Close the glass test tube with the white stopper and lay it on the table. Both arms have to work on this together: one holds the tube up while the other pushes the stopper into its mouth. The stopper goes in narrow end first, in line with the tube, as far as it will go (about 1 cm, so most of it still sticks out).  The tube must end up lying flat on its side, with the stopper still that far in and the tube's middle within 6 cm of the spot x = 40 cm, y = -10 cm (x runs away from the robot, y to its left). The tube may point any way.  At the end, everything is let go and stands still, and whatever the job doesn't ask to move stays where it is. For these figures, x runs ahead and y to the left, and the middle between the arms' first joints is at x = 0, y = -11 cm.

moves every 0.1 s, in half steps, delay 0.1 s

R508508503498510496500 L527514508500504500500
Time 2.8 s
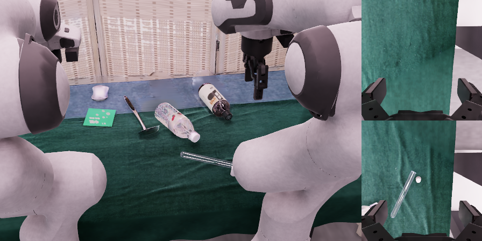C537 R549656494503600498513498401085e563569378 L424655476498600499514500401085e441571359

R519516507496518494500 L551528514500506500500
R523522510495520490500 L568538519500508500500
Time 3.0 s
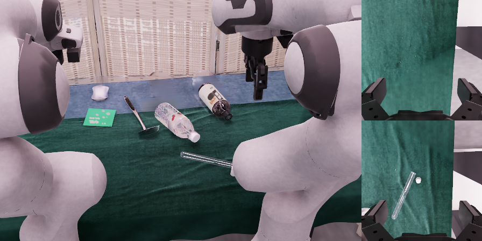C537 R551658494505600496506496400085e562569380 L429657477498600499511500401085e440570360

R521518514495522490500 L562536519500506500500
R521516510495522490500 L560532519500506498500
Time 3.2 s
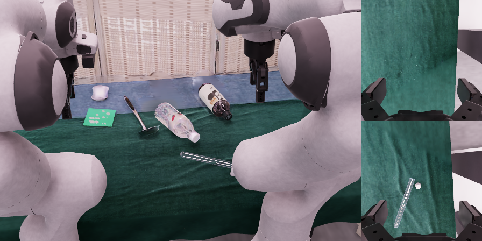C537 R553660495508600495497495400085e561567383 L435661479498600500509500400085e440569363

R523516510495520492500 L562532517500506500500
R523518510495520492500 L564534519500506500500
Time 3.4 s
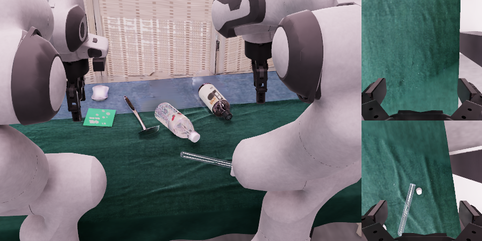C537 R556661496510599492489493401085e559566385 L441665481498600499506499400085e439568366

R521518512497520490500 L562534517500508500500
R521518512495520490500 L562534517500508498500
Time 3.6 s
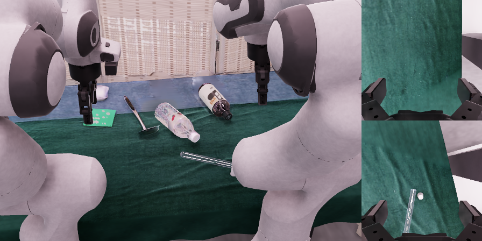C537 R558663497512599490481492402085e558565388 L448668482498600500503500400085e439566370

R521518512495522490500 L562532519500506498500
R521516510495522492500 L564532519500506500500
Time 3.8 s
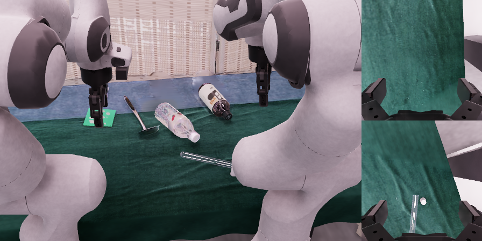C537 R560665498514598487473491404085e557564392 L454671484499600500500500400085e439565374

R521516510495520492500 L562532519500506500500
R523516510495520492500 L562534519500506500500
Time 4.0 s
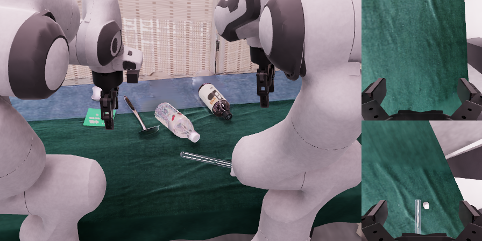C537 R562667498515598484465490407085e557564396 L460675486498600500498500400085e439564379

R523518510495520490500 L562532519500506498500
R521518510495520490500 L564532517500508500500
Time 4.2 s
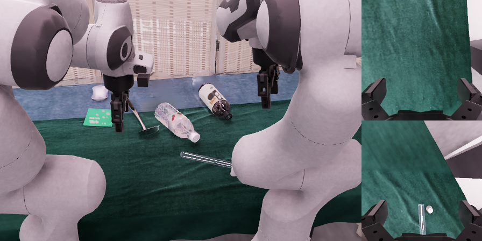C537 R564669499517597482458490410085e556563399 L466678488498600500495500400085e440563384

R519518511495522490500 L564532517500508500500
R521518510495522490500 L562534519500506500500
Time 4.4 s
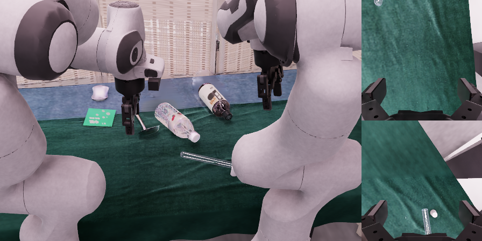C537 R566671500518596479450490414085e556563403 L473681489498600500492500400085e441562390

R523518512495520492500 L560534521500506500500
R521516510495520492500 L560534519500506500500
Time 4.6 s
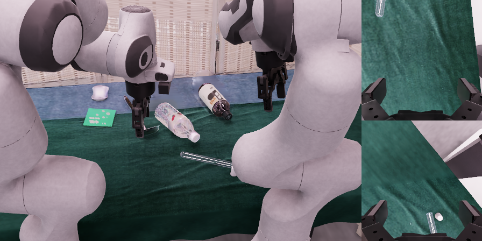C537 R568673501519595476443490418085e556562407 L479685491499600500489500401085e442562396

R521516510495522492500 L562532517500506500500
R521518510493520491500 L562532517500508500500
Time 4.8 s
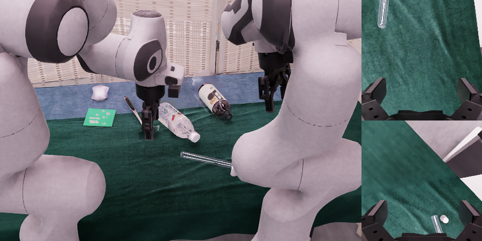C537 R570675502519594473436491423085e556562411 L486688493499600500487500401085e444563402

R521518512493520491500 L562532519500508500500
R521518512495520490500 L562534521500506500500
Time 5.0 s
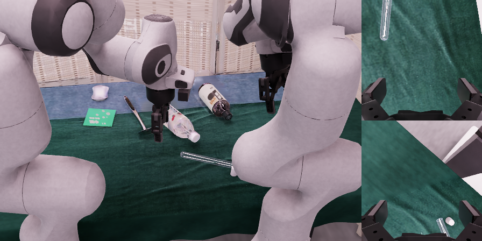C537 R573677502520593469430491429085e557562415 L492692494499600500484500401085e445563408

R521516510495520492500 L562534519500506500500
R521518508495522492500 L562534519500508500500
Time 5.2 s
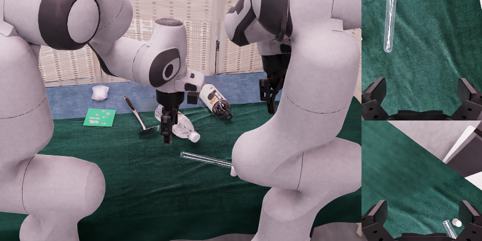C537 R575679503520592466425492434085e558562419 L498695496499600500481500402085e446565415

R523518510495522492500 L562532519500508500500
R521518512495520492500 L562532519500506500500
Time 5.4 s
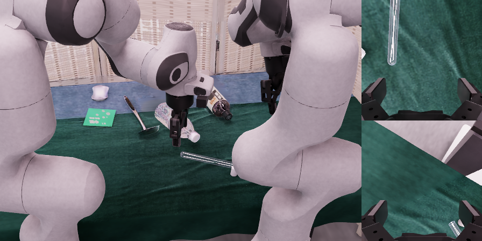C537 R577681504519591463419494441085e559563423 L505698498499600500478500402085e448567421

R521518510495520492500 L562534517500506500500
R523516510495520490500 L562534519500506500500
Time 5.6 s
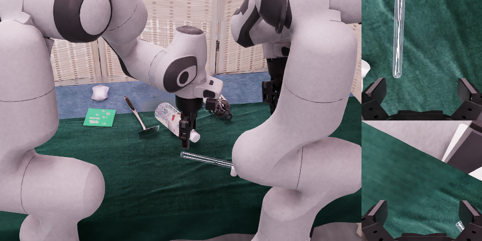C537 R579683505519590460415495448085e560563427 L511702500500600500475500403085e450570427

R523518510493520491500 L560534519500506500500
R521518510493522493500 L560534521500508502500
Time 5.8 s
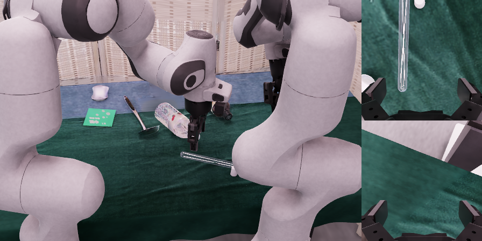C537 R581684506519588457411497455085e561564431 L517705501500600500473500404085e452573433

R521518512495522492500 L560536519500508502500
R521516510495520492500 L560534517500506500500
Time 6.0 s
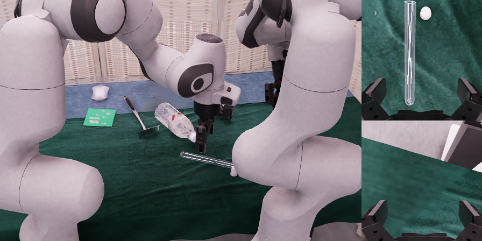C537 R583686507517587454407499463085e562565435 L524709503499600500470500405085e455576438

R513510507498510496500 L535520511
R504502504 L515524509
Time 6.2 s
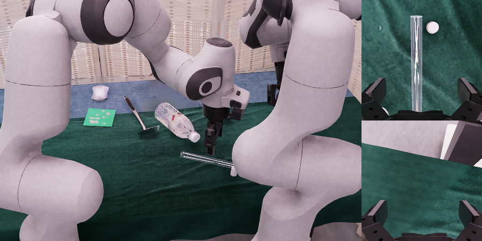C537 R585688508516586452406500467085e563566438 L529712504500600500469500405085e457579441

L509532507
L516540505500502502500
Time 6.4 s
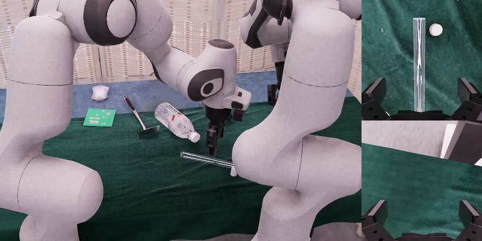C537 R585687508516587453406500467085e563566438 L529714505500600500469500405085e458581443

L514528503
L504516504
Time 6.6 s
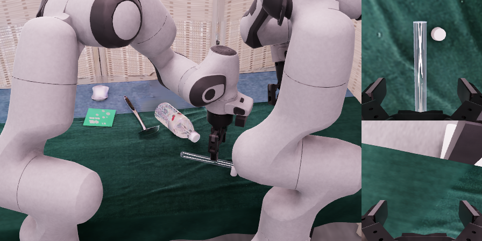C537 R585687508516587453406500467085e563566438 L531718505499600500468499405085e460583445

L498516504
L498522500
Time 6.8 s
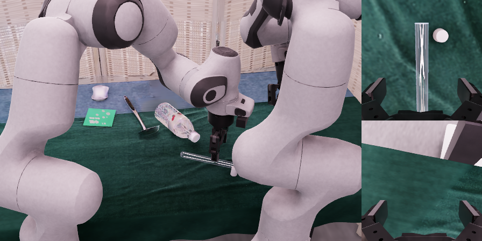C537 R585687508516587453406500467085e563566438 L530719505499600500468499405085e460584446

L502520500
L502514502
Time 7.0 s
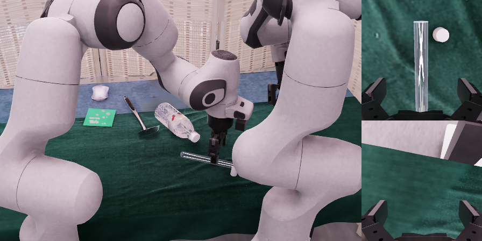C537 R585687508516587453406500467085e563566438 L530721505499600500468499405085e461585446

L502514502
L502518502
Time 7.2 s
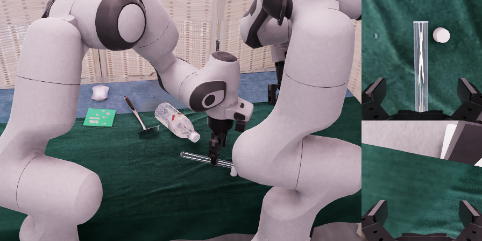C537 R585687508517587453406500467085e563566438 L530722505499600500468499405085e461585447

L502512502
L500506502
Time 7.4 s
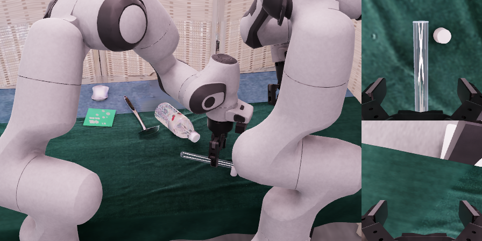C537 R585687508517587453406500467085e563566438 L530724505499600500468499405085e462586448

hold
hold
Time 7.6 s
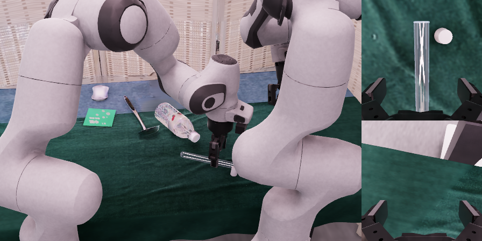C537 R585687508517587453406500467085e563566438 L530724505499600500468500405085e462586448

hold
L500510500500498500460
L498520498500498500460
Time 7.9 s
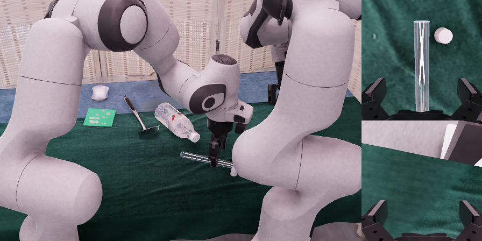C537 R585687508517587453406500467085e563566438 L530724505499600500468499405081e462587448

L498522500500500500460
L500516500500500500460
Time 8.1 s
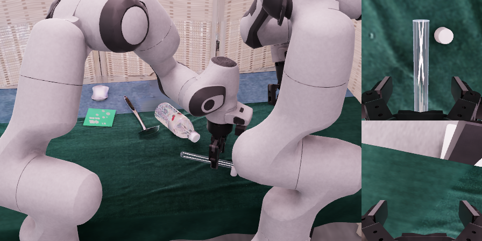C537 R585687508517587453406500467085e563566438 L530727505499600500468499405061e462587449

L502504502502500500460
L502500502502500500460
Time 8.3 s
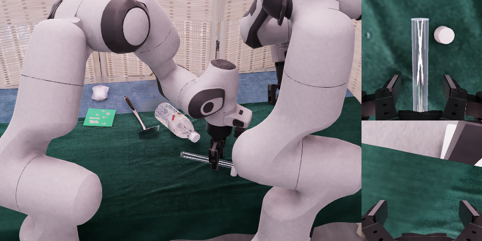C537 R585687508517587453406500467085e563566438 L530727505499600500468500405041e463588449

L500500500500500500460
L498502500500500500469
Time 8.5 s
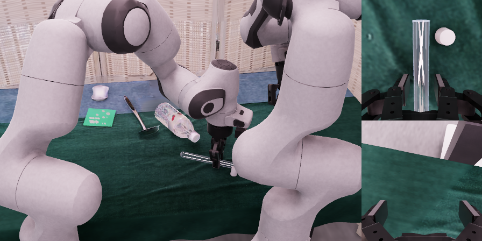C537 R585687508517587453406500467085e563566438 L530727505499600500468500405021e463588449

L500502500500500500479
L500502500500500500481
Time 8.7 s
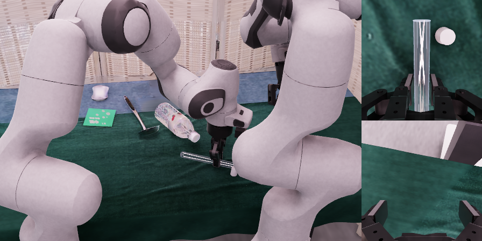C537 R585687508517587453406500467085e563566438 L530727505499600500468500405019e463588449

L500472502500502498481
L500442504502504498481
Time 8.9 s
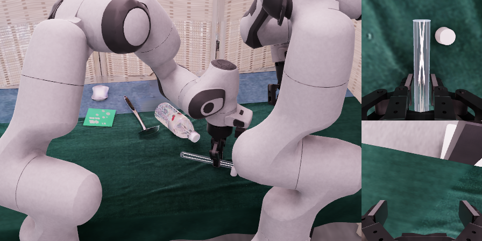C537 R585687508517587453406500467085e563566438 L530727505499600501468500405019e462587448

L498420502502506498490
L488424501502508498490
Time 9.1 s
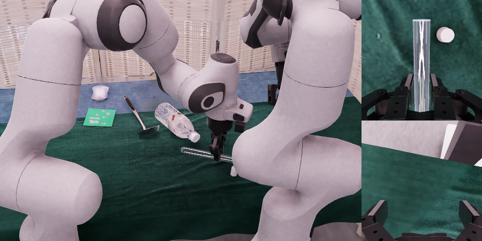C537 R585687508517587453406500467085e563566438 L530717506500600502466502406019e460583445

L482436505502510496490
L479448510504508496490
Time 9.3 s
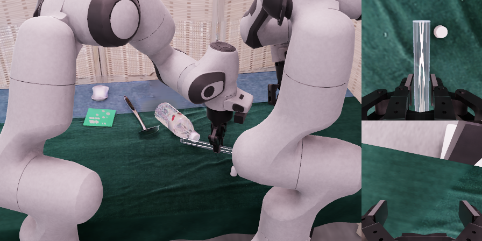C537 R585687508517587453406500467085e563566438 L529711507501600503463503407019e457579441

L469460513507516493490
L463472513511528489490
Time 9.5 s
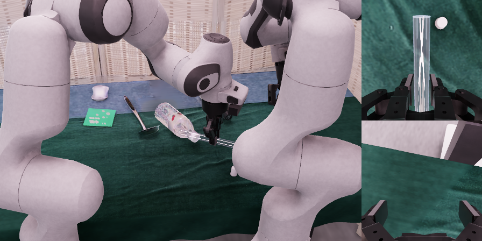C537 R585687508517587453406500467085e563566438 L526706508503600506458506410019e454577438

R474514496498500498500 L451484518511526487490
R447528490 L451488518509522489490
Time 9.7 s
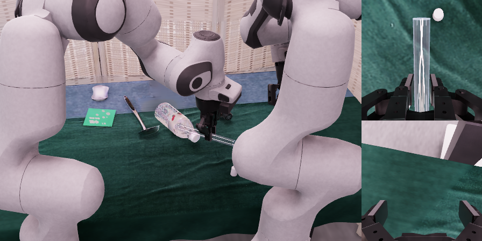C537 R584688507517586452406500467085e563566438 L520705511508599510449513415019e451575436

R431536487496500498500 L463490513507520491490
R435534489 L465490513509520491490
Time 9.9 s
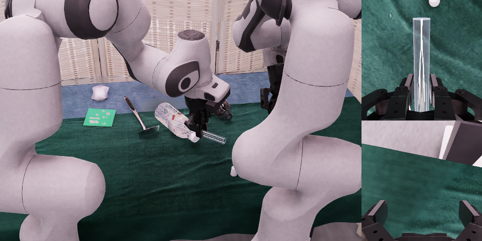C537 R576692506518585451406500466085e562567439 L517704512512599512443516419019e449573435

R441530491 L457490515509520491490
R439532491498502500500 L459490515509520491490
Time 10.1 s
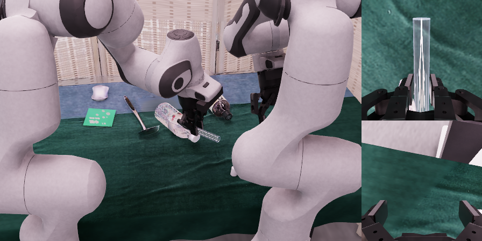C537 R570695505518585451406500466085e561567441 L512703514516598514438521424019e446572434

R437534489 L461490517507520491490
R437534491 L461488517509522491490
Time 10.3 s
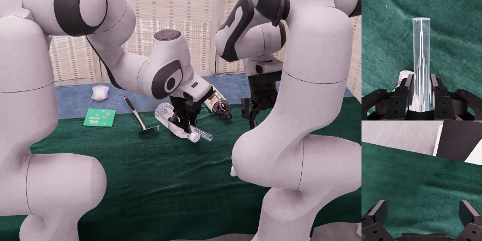C537 R563698503518584449406500466085e559568442 L508702516520597516433525430019e443572434

R439532491498502500500 L459490515509520491490
R439532487 L457490515509520491490
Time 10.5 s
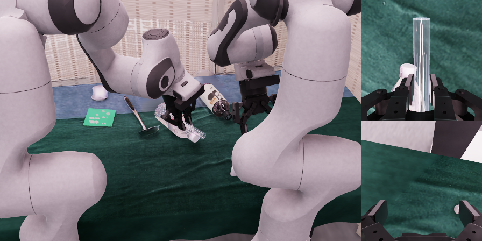C537 R557701502518584449406500466085e558569444 L503701519524595518429530436019e440571433

R437534491496502498500 L461490515509522491490
R437532491 L461488517507520491490
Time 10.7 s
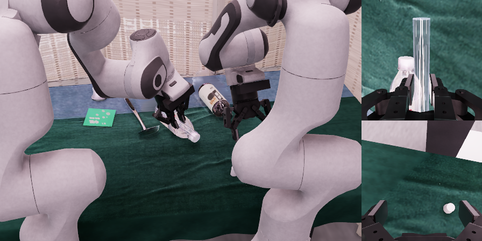C537 R551704500518583448406500467085e557570447 L498700520528594519425533443019e437571433

R447538490 L461492517507520489490
R461538491 L465492515509520491490
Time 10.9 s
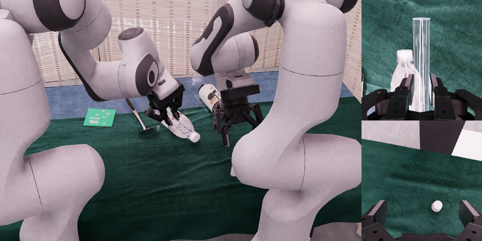C537 R545708499519583448406500467085e556571450 L494699522532593519422537450019e433571433

R473538490498500500500 L469492515509518491490
R479526494 L481494508506512494490
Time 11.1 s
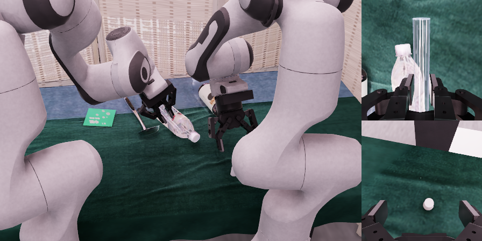C537 R542712498519583447406500466085e555572452 L490699524535591520420541456019e428572434

R490522497 L494494504502506496490
R500522498
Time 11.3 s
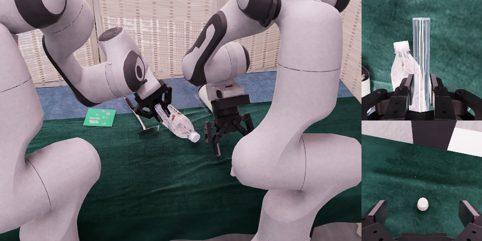C537 R541713497519582447406500466085e555573453 L488699524537591520419542459019e426572434

R502524496 L506496500
R502522498
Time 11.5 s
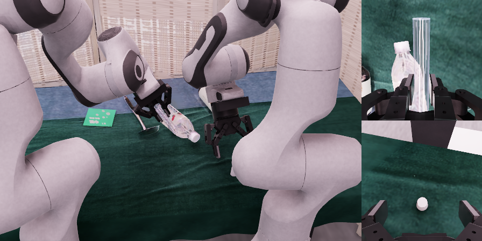C537 R541716497519582447406500466085e555574455 L489698524537591520419542459019e426572434

R502516500
R502516498
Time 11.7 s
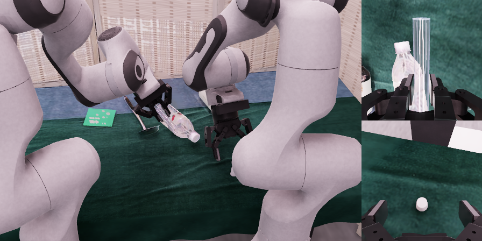C537 R541717497519582447406500466085e555574455 L489698524537591520419542459019e426572434

R502518498
R500516498
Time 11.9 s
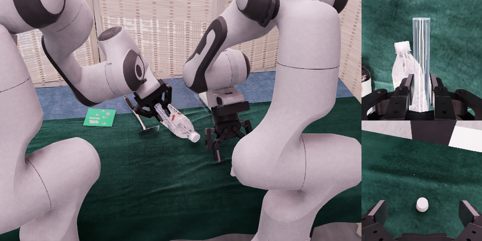C537 R541719496519582447406500466085e555575456 L489698524537591520419542459019e426572434

R500510500
R500504500
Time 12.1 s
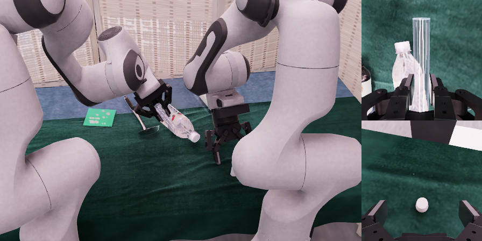C537 R541720496519582447406500466085e555575457 L489698524537591520419542459019e426572434

hold
hold
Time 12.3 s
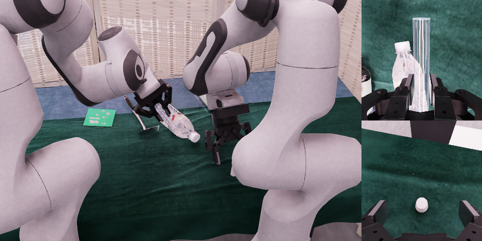C537 R541720496519582447406500467085e555575457 L489698524537591520419542459019e426572434

hold
hold
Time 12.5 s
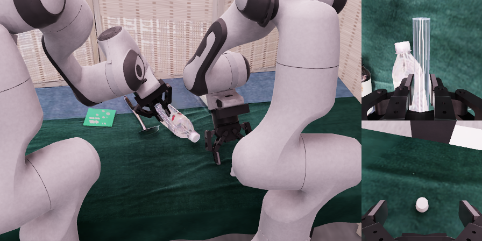C537 R541720496519582447406500467085e555575457 L489698524537591520419542459019e426572434

R502512500500500500460
R504524498500500500460
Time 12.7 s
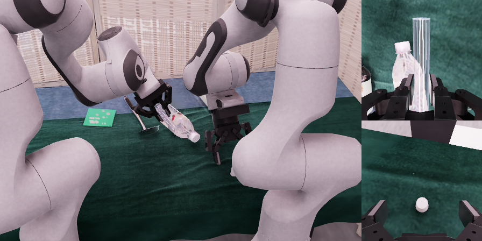C537 R541720496519583447406500467081e555576458 L489698524537591520419542459019e426572434

R506532494500500500460
R504528494500500500460
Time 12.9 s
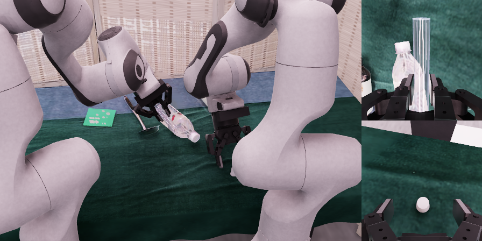C537 R542724495519582447406500467062e555577459 L489698524537591520419542459019e426572434

R502514498500500500460
R500504502500500500460
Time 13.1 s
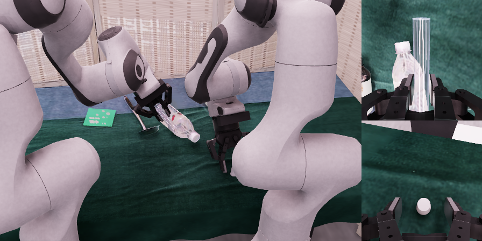C537 R542726495519582447406500467043e555578460 L489698524537591520419542459019e426572434

R500500502500500500460
R500500502500500500467
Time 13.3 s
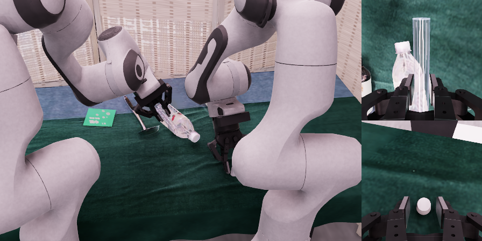C537 R542726495519583447406500467024e555578460 L489698524537591520419542459019e426572434

R500500500500500500476
R500500500500500500486
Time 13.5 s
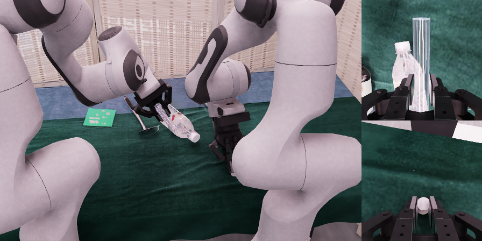C537 R542726495519583447406500467011e555578460 L489698524537591520419542459019e426572434

R500500500500500500489
R500490500507490509489
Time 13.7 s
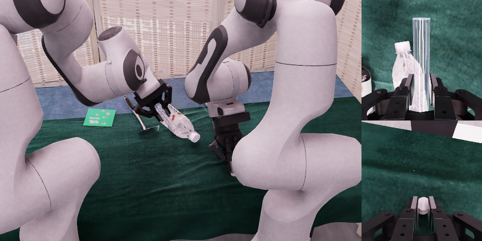C537 R542726495519583447406500467011e555578460 L489698524537591520419542459019e426572434

R500480500516480519489
R502480496505446536490
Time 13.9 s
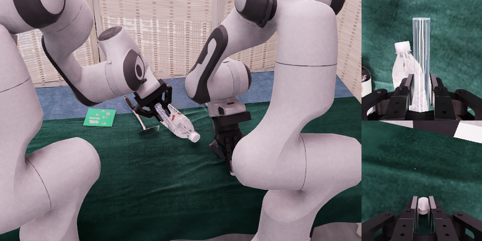C537 R542724496518586453409496459011e555575457 L489698524537591520419542459019e426572434

R501492490488416547490
R498504500480408550490
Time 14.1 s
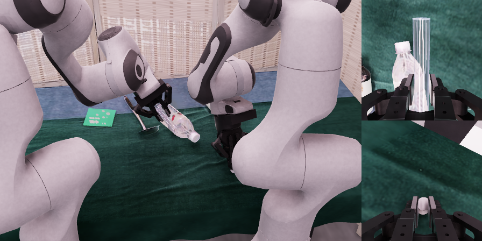C537 R542723494518587455429480433011e556574454 L489698524537591520419542459019e426572434

R500502504480406552490
R502498500482410550490
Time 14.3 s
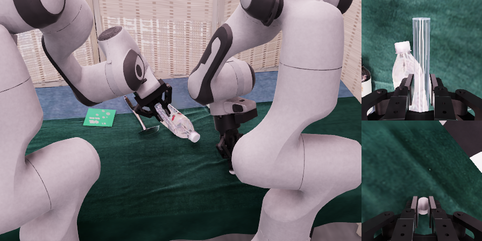C537 R542724495517587454461464416011e557574455 L489698524537591520419542459019e426572434

R500498498488444531490
R500500500488444531490
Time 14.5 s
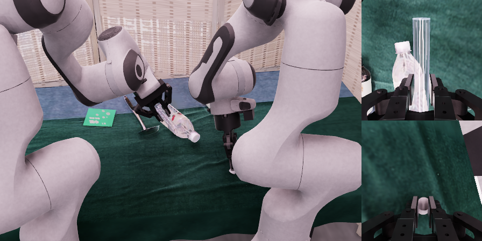C537 R543723495517587454487456411011e558574455 L489698524537591520419542459019e426572434

R500500500485416543490
R498498500482408550490
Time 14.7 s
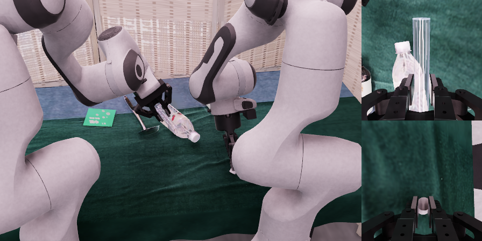C537 R542723495517587455522452415011e559574455 L489698524537591520419542459019e426572434

R502498500482408550490
R500500498482406552490
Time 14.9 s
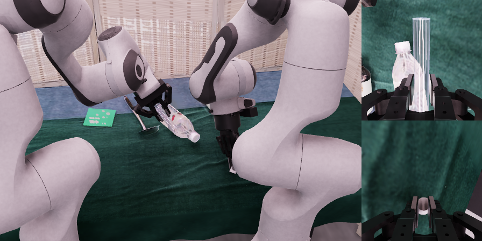C537 R542723495517587455558454433011e561574456 L489698524537591520419542459019e426572434

R500500500482406552490
R502500500482404552490
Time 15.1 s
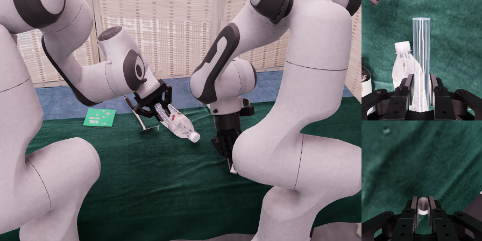C537 R542723495517588455585464461011e562575456 L489698524537591520419542459019e426572434

R502500500482408550490
R500498500488444529490
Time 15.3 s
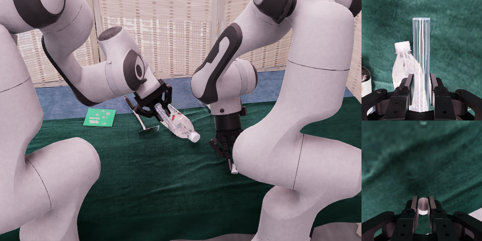C537 R542724495516588455598480497011e564575456 L489698524537591520419542459019e426572434

R500498500488444531490
R498506500490446529490
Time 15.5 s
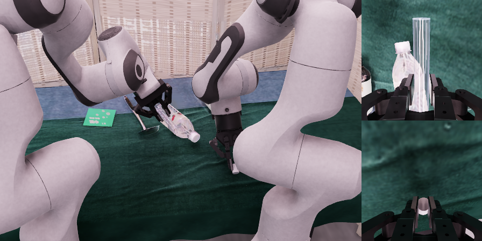C537 R542723495517588455598490517011e565575457 L489698524537591520419542459019e426572434

R500512498494466521490
R502512498497480510490
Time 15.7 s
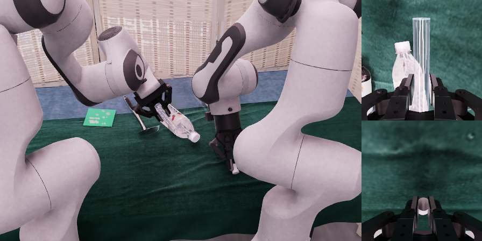C537 R543725495516588455595498530011e566576457 L489698524537591520419542459019e426572434

R498504498498492504490
hold
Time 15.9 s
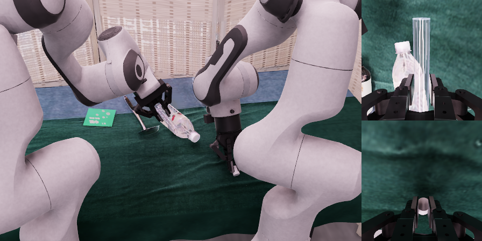C537 R542725495516588455594500533011e566576458 L489698524537591520419542459019e426572434

hold
hold
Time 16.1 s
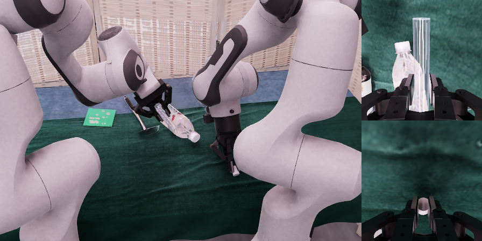C537 R542725495516588455594500533011e566576458 L489698524537591520419542459019e426572434

R500498500500500500533
R500498500500500500533
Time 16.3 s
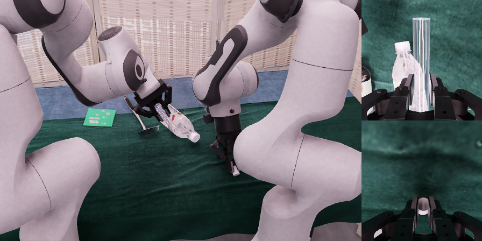C537 R542725495516588455594500533013e566576458 L489698524537591520419542459019e426572434

R500500500500500500531
R500500500500500500522
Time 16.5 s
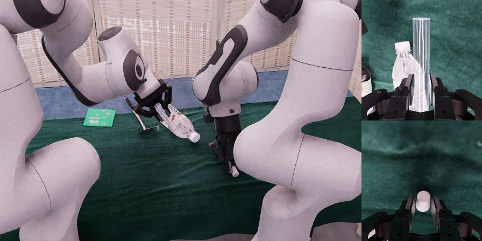C537 R542725495516588455594500533031e566576458 L489698524537591520419542459019e426572434

R502502498514502505513
R502506494529506510500
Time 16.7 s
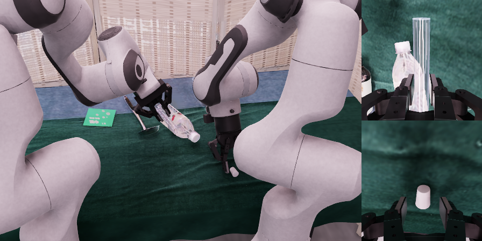C537 R542725496515589457594500533044e566575456 L489698524537591520419542459019e426572434

R505506486535506511500
R503506482533504509500
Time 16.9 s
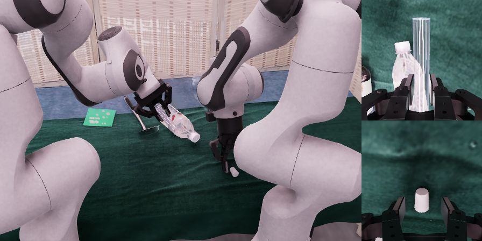C537 R543726494510594469595499530044e565572451 L489698524537591520419542459019e426572434

R500506494533504511500
R501506492533506511500
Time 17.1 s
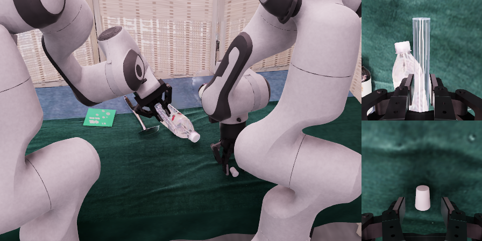C537 R543726494506598480596500529044e564570446 L489698524537591520419542459019e426572434

R505508490533506511500
R503506492533506509500
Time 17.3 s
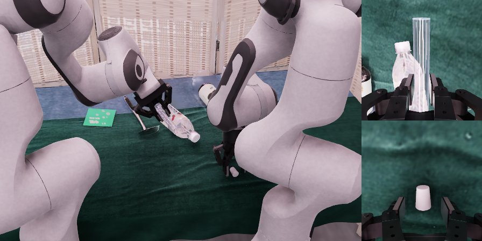C537 R543727493502600492596500527044e563568444 L489698524537591520419542459019e426572434

R502504494520502504500
R500502496506500502500
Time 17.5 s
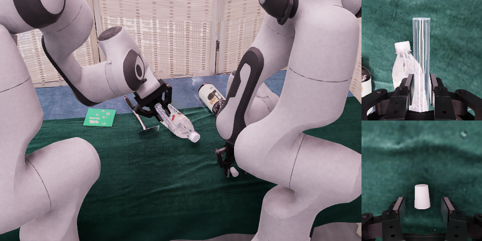C537 R543728492499600501597501526044e563568443 L489698524537591520419542459019e426572434

R500498506
R500498504
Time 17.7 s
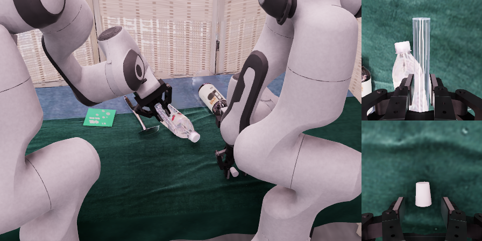C537 R543727493500600500597500525044e563568443 L489698524537591520419542459019e426572434

hold
hold
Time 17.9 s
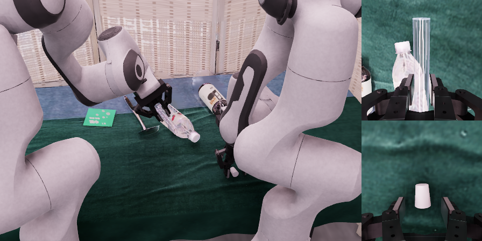C537 R543727492500600500597500525044e563568443 L489698524537591520419542459019e426572434

hold
hold
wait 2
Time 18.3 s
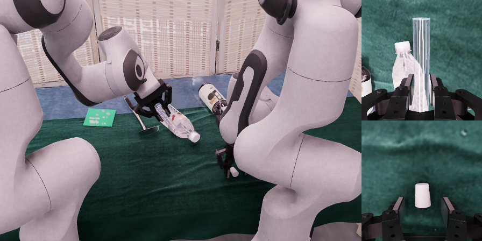C537 R543727492500600500597500526044e563568443 L489698524537591520419542459019e426572434

R500502498500504500460
R498502498500508500460
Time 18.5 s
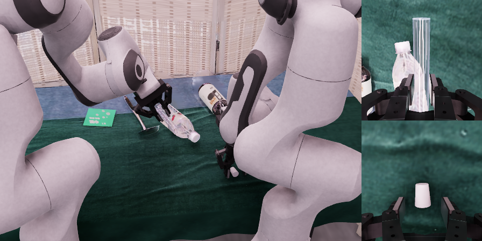C537 R543727492499600500597500524040e563568443 L489698524537591520419542459019e426572434

R498502498500504500460
R498502500500502500469
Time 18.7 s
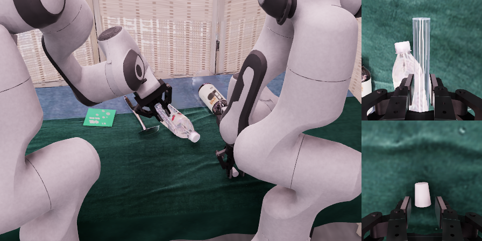C537 R543727492499600500597500523021e563568443 L489698524537591520419542459019e426572434

R502502500500500500479
R500502500500500500483
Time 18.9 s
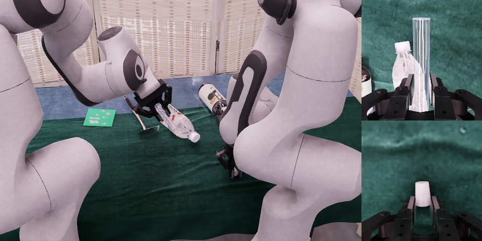C537 R543727492500600500597500523018e563568443 L489698524537591520419542459019e426572434

R488472501498500504483
R480444504497500508483
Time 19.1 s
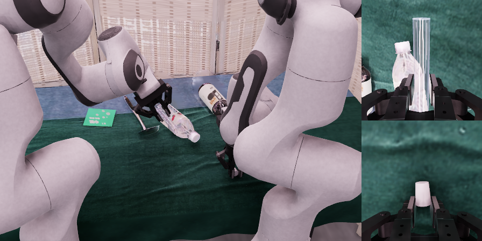C537 R542727492498600501597501522018e562567441 L489698524537591520419542459019e426572434

R478420502495498510490e385468367
R484438495497498508490e397478390
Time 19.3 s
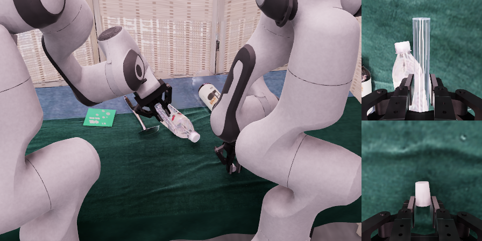C537 R542722494498600500597502522018e558566436 L489698524537591520419542459019e426572434

R463434493495496516490e401486386
R450426496494496523490e413494385
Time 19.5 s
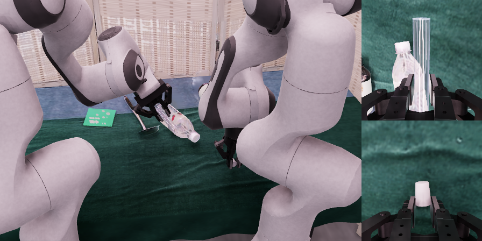C537 R541718493496600499597504523018e551564427 L489698524537591520419542459019e426572434

R446428500494496523490e434498399
R440440503492494531490e473500438
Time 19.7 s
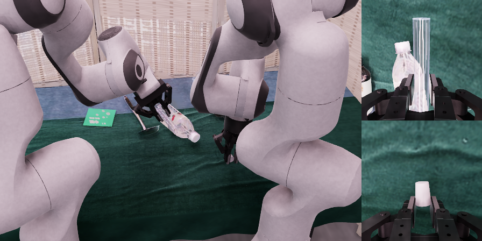C537 R535710494488599497596513524018e544564418 L489698524537591520419542459019e426572434

R456464500489494533490
R458476503487494539490
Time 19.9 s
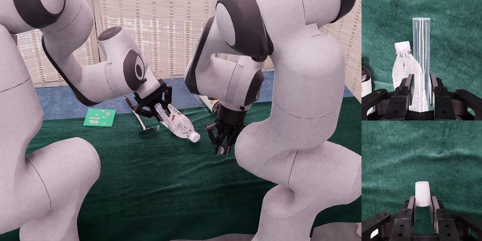C537 R530706493477597492594524526018e543564415 L489698524537591520419542459019e426572434

R444472508489492537490
R438472507489492535490
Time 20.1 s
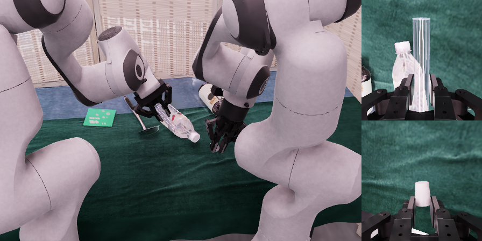C537 R525703494464592487588538527018e546563417 L489698524537591520419542459019e426572434

R442472505489494535490
R446472506487494537490
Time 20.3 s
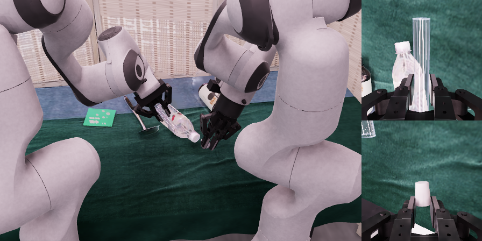C537 R519700494453587482582550527018e548563420 L489698524537591520419542459019e426572434

R448472506489494537490
R468484507494496521490
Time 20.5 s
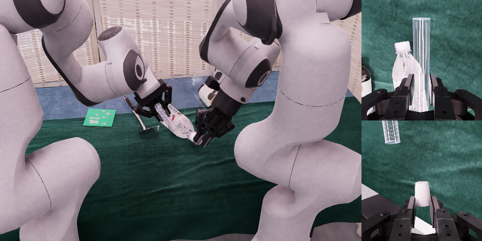C537 R513698494443579477574561526018e551563424 L489698524537591520419542459019e426572434

R473492508495498514490
R466494507495498514490
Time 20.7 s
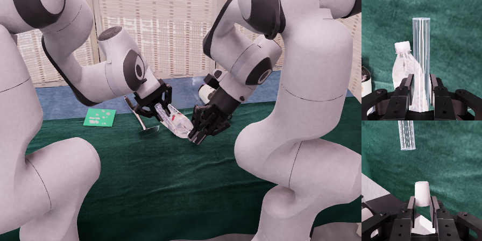C537 R511697495440576476572565526018e553564428 L489698524537591520419542459019e426572434

R463494511493498519490
R477502514497498510490
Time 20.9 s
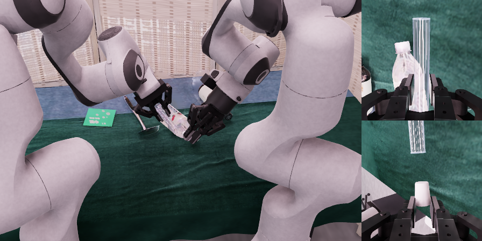C537 R507696496435572474567570525018e554564431 L489698524537591520419542459019e426572434

R483504511
R485506511
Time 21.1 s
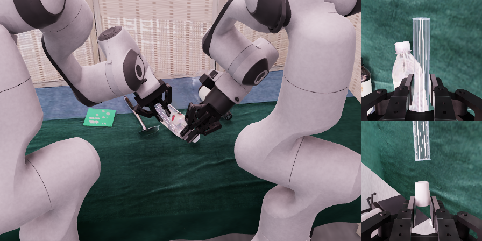C537 R505697497434570473566571525018e556565433 L489698524537591520419542459019e426572434

R487506509
R489508509
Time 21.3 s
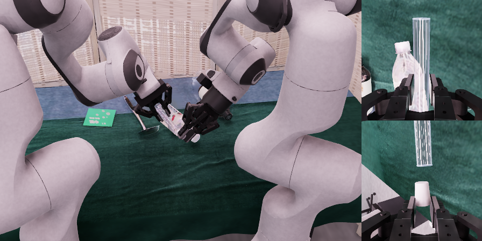C537 R504697498434570473566571525018e556565435 L489698524537591520419542459019e426572434

R489506509
R487506509
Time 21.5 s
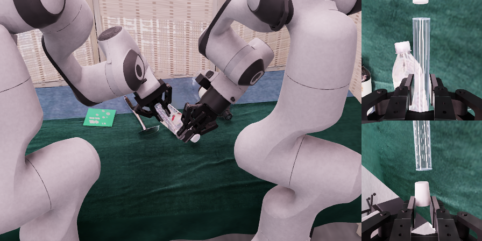C537 R503698499434570473566571525018e557566436 L489698524537591520419542459019e426572434

R492504505
R496502502
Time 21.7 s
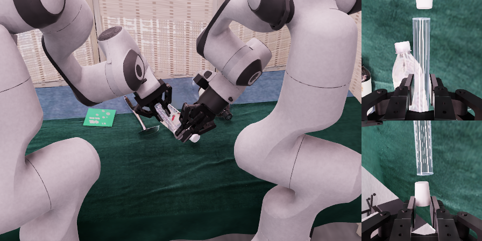C537 R502698499434570473566571525018e557566437 L489698524537591520419542459019e426572434

hold
hold
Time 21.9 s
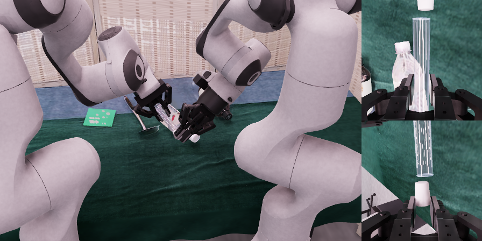C537 R502699500434571474566571525018e557566438 L489698524537591520419542459019e426572434

hold
R500500504502500500490
R502502506
R504504506504502502490
R504504504
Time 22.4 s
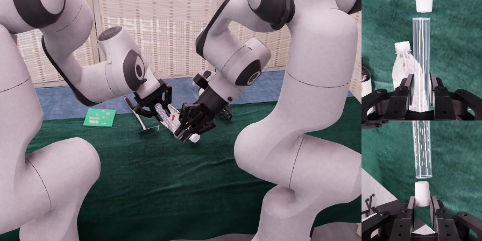C537 R502699500434571474566571526018e557566438 L489698524537591520419542459019e426572434

R500502506
R496500506
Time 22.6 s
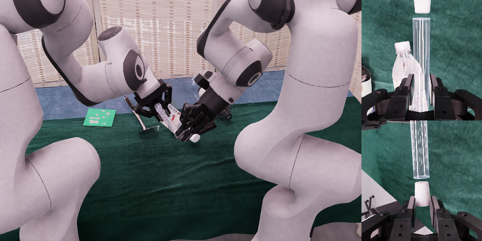C537 R503699500434571475566571526018e557566438 L489698524537591520419542459019e426572434

R495500508
R496502506
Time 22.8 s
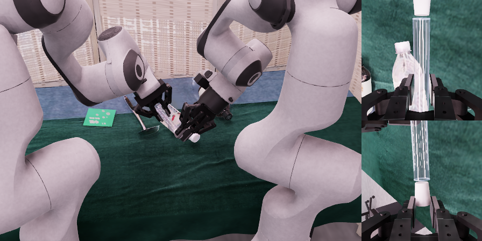C537 R502699501433570476565571526018e558566438 L489698524537591520419542459019e426572434

R497502508
R495500508
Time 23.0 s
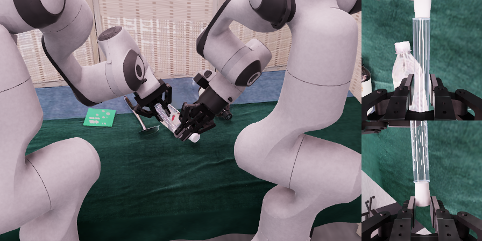C537 R502699502433571476566571526018e558566439 L489698524537591520419542459019e426572434

R493500511
R493500511
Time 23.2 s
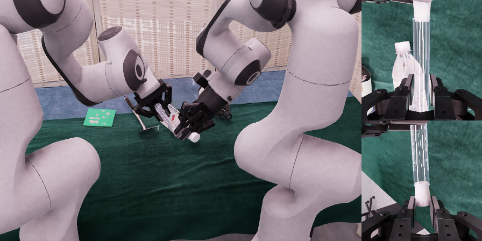C537 R501699503433570475566571526018e558567440 L489698524537591520419542459019e426572434

R493500513
R493500513
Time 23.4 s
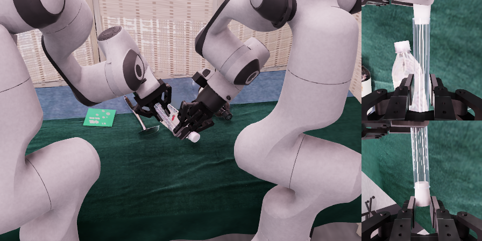C537 R501699504433570475565571526018e559567441 L489698524537591520419542459019e426572434

R493500515
R491500519 L504502498
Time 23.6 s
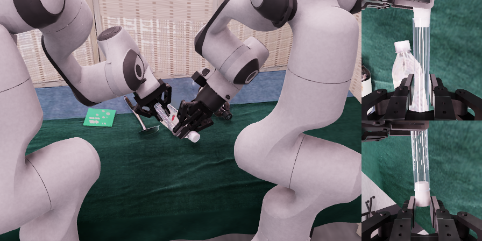C537 R500699504434570475565571526018e559567441 L489698525537590520419543459019e426572434

R493500517 L504502496
R495500512 L507502493
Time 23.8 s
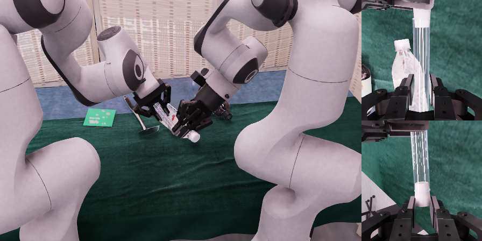C537 R500699505434570474565571526018e559568442 L488698525537590521419543459019e426572434

R497500510 L509502493
R500500506 L509502493
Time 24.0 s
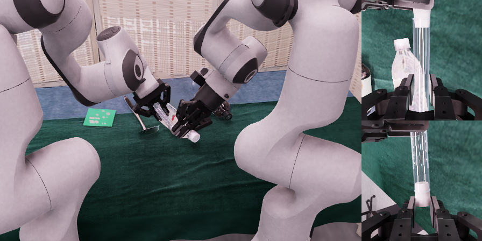C537 R500699505434570474565571526018e559568442 L488698525537590521419543459019e426572434

R502500502 L509502493
R504500500 L509502493
R502500500 L508500495
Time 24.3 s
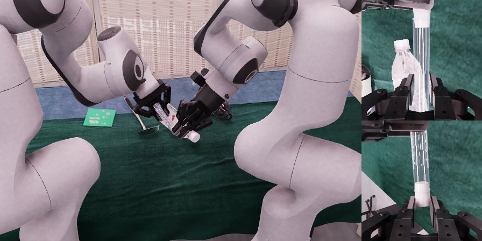C537 R500699504434570474566571526018e559567442 L489698525537591521419542459019e426572434

L504500496
L504500498
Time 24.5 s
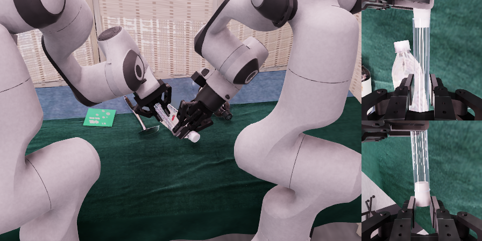C537 R501699504434570475566571526018e559567442 L489698524537591520419542459019e426572434

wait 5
R498498504
R498498504502500502540
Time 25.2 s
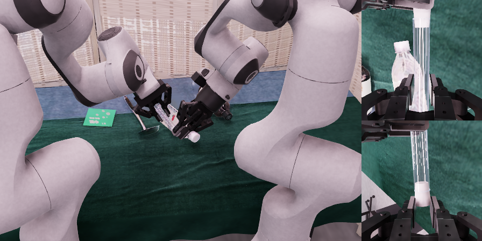C537 R501699504434570475566571526018e559567442 L489698524537591520419542459019e426572434

R498498504502500502540
R498498504502502502540
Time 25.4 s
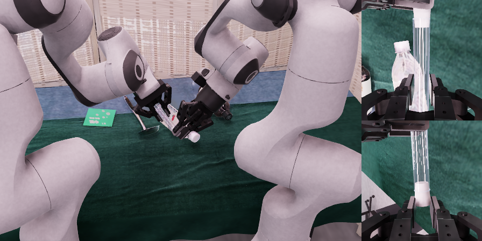C537 R500699505433570475565571526027e559567442 L490698524537591520419542459019e426572434

R500500498500500500533 L496500504
R520480504500500500524 L492500505
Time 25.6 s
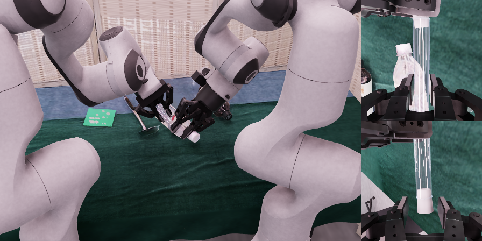C537 R500699505433570476565571526046e559567441 L490698524537591520419542459019e426572434

R541458513500500500514
R539460513500500500505
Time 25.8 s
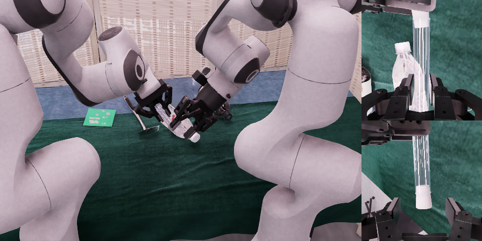C537 R504695506433570476565571526060e558566439 L489698524537591520419542459019e426572434

R543474509 L496520476495500510490
R551488508 L492538452490500521490
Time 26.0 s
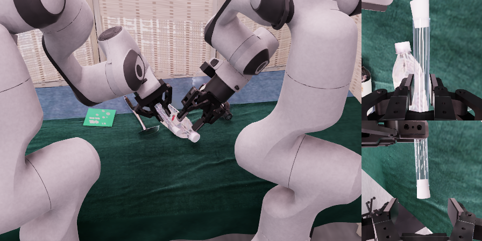C537 R507693507433571476565571527060e558566436 L489700523536591519419541459019e428571433

R563482511 L494542446488498523490
R565482511 L496536454492498521490
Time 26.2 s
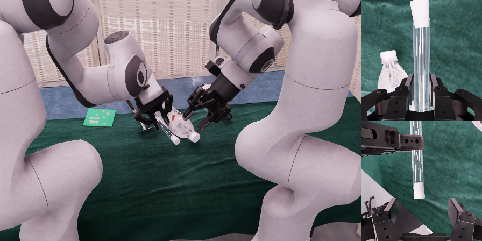C537 R514691509433570476565571526060e559565436 L489704516528595515415531457019e432571433

R563490507 L486542455490500523490
R569492509 L488542451490500523490
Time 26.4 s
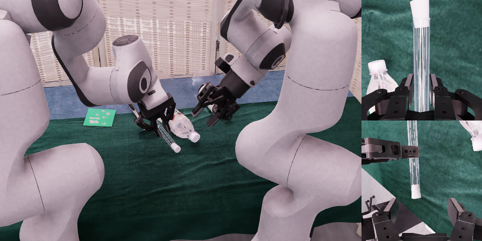C537 R520690510433571476566571526060e561565435 L487709512521597511413523456019e435571432

R573490508 L492536452490498523490
R569490509 L490538453490498523490
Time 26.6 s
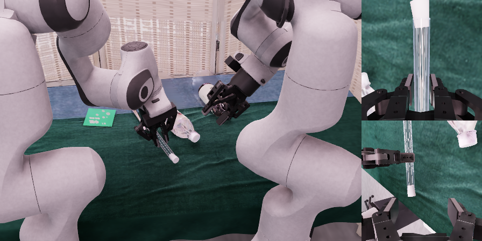C537 R528689511433571476566571526060e562565435 L487712506513599507412515455019e438571433

R565492509 L488540453490500523490
R561492509 L496534470493500515490
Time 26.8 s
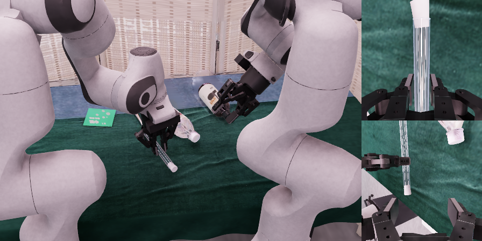C537 R535688512433571476566571526060e564566436 L486717501505600502411506455019e440571434

R555494508 L497526486497498508490
R545494506 L494522496
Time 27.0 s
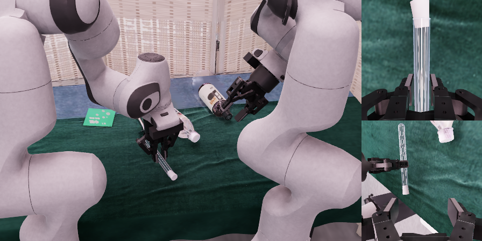C537 R541688513433571476566571526060e566566437 L486720499502600501411502454019e441572435

R535496505 L498518494500500504490
R528496504 L502514496
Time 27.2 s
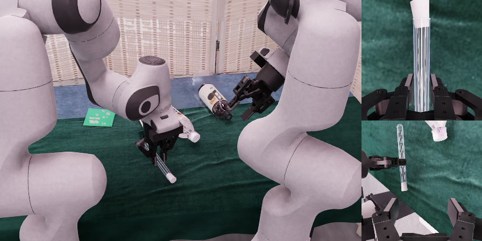C537 R544687513433571476566571526060e567566437 L485722498501600501411501454019e441573437

R520498500 L500508496
R512498499 L498512500
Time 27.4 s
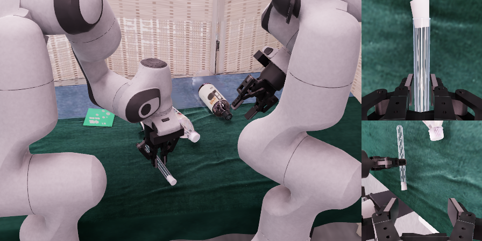C537 R546687513433571476566571526060e568566437 L486722498500600501411501454019e441573437

L498514500
L500518500
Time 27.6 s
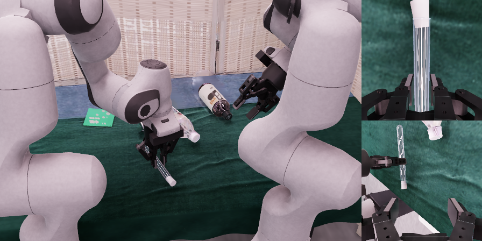C537 R547687513433571476565571526060e568566437 L485724498500600501411501454019e441574438

L502516502
L500514504
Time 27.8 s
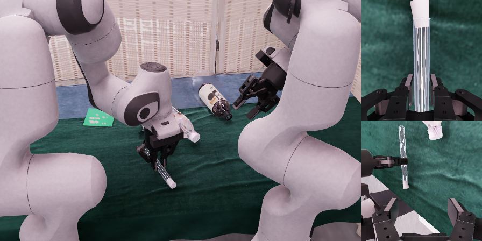C537 R547687513433571476565571527060e568566437 L485725498500600501411501454019e442575440

L500512502
L500506502
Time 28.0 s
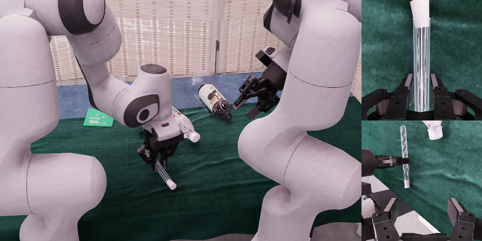C537 R547687513433570476565571527060e568566437 L485727498501600501411501454019e442576441

hold
hold
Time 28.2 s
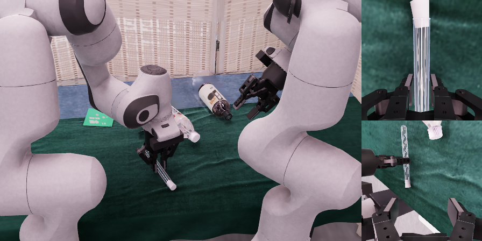C537 R547687513433570476565571527060e568566438 L485727498501600501411501454019e442576441

hold
L500500502498500502540
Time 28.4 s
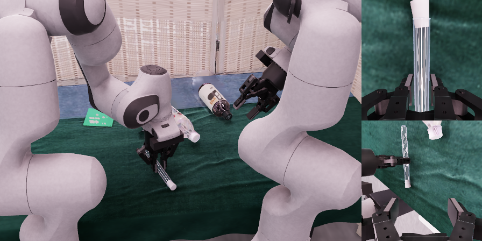C537 R547687513433570476565571526060e568566438 L485727498500600501411501454019e442576441

L500500500498500502540
L500500500500500502540
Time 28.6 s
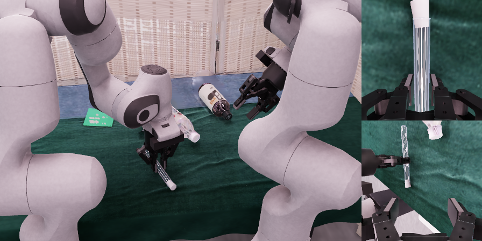C537 R547687513433570476565571526060e568566438 L485727498499600500411500454029e442576441

L500498498500500500531
L498486498500500500521
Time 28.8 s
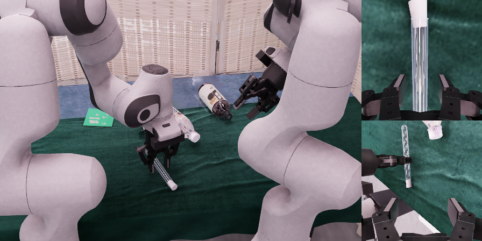C537 R547687513433570476565571526060e568566438 L486727498500600501411500454048e442576441

L498472500500500500512
L498440498
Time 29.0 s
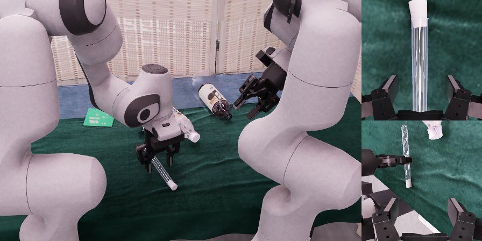C537 R547687513433570476565571526060e568566438 L485725498500600501411500454060e442574439

L500420496
L498402496
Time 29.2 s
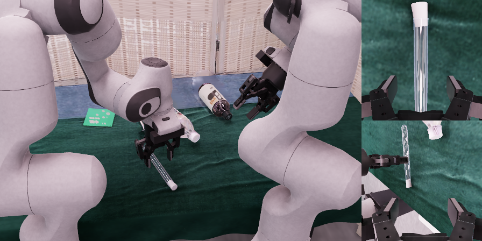C537 R547687513433570476565571526060e568566438 L486717499500600501411500454060e442571432

L500402494
L500420494
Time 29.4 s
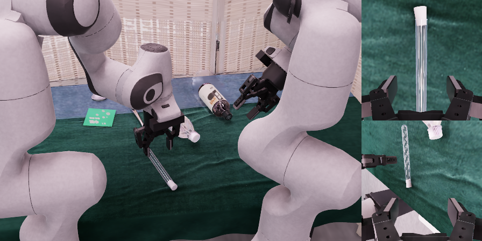C537 R547687513433570476565571526060e568566438 L485706499500600501411500454060e443567422

L500436496
L500470498
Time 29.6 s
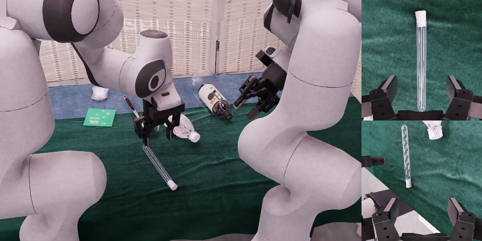C537 R547687513433570476565571526060e568566438 L485699498499600501411500454060e444565416

L500490498
L500504496
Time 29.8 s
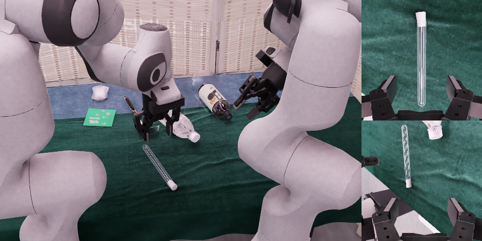C537 R547687513433570476565571526060e568566438 L485698498499600501411500454060e445564414

hold
hold
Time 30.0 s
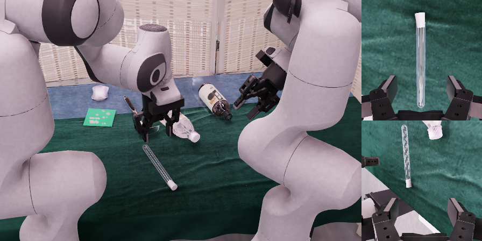C537 R547687513433570476565571526060e568566438 L485698498500600501411500454060e445564414

hold
hold
hold
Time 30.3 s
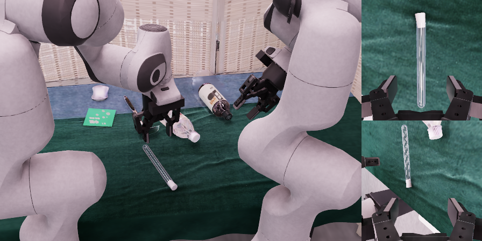C537 R547687513433570476565571526060e568566438 L485698498500600501411500454060e445564414

hold
hold
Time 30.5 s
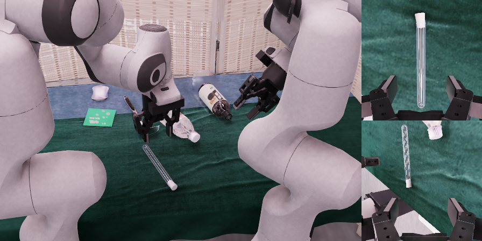C537 R547687513433570476565571526060e568566438 L485698498500600501411500454060e445564414

hold
hold
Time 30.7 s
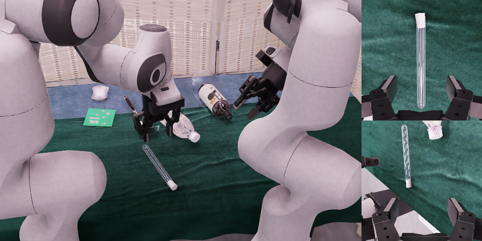C537 R547687513433570476565571526060e568566438 L485698498500600501411500454060e445564414

hold
hold
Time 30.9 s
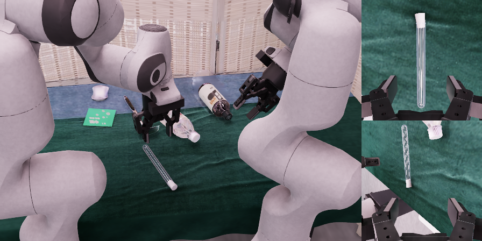C537 R547687513433570476565571526060e568566438 L485698498500600501411500454060e445564414

hold
hold
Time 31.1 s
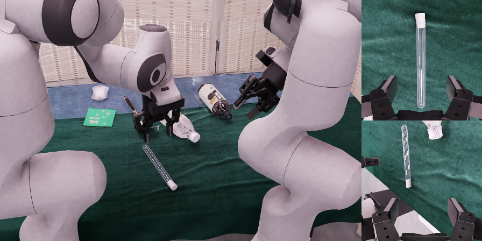C537 R547687513433570476565571526060e568566438 L485698498500600501411500454060e445564414

done
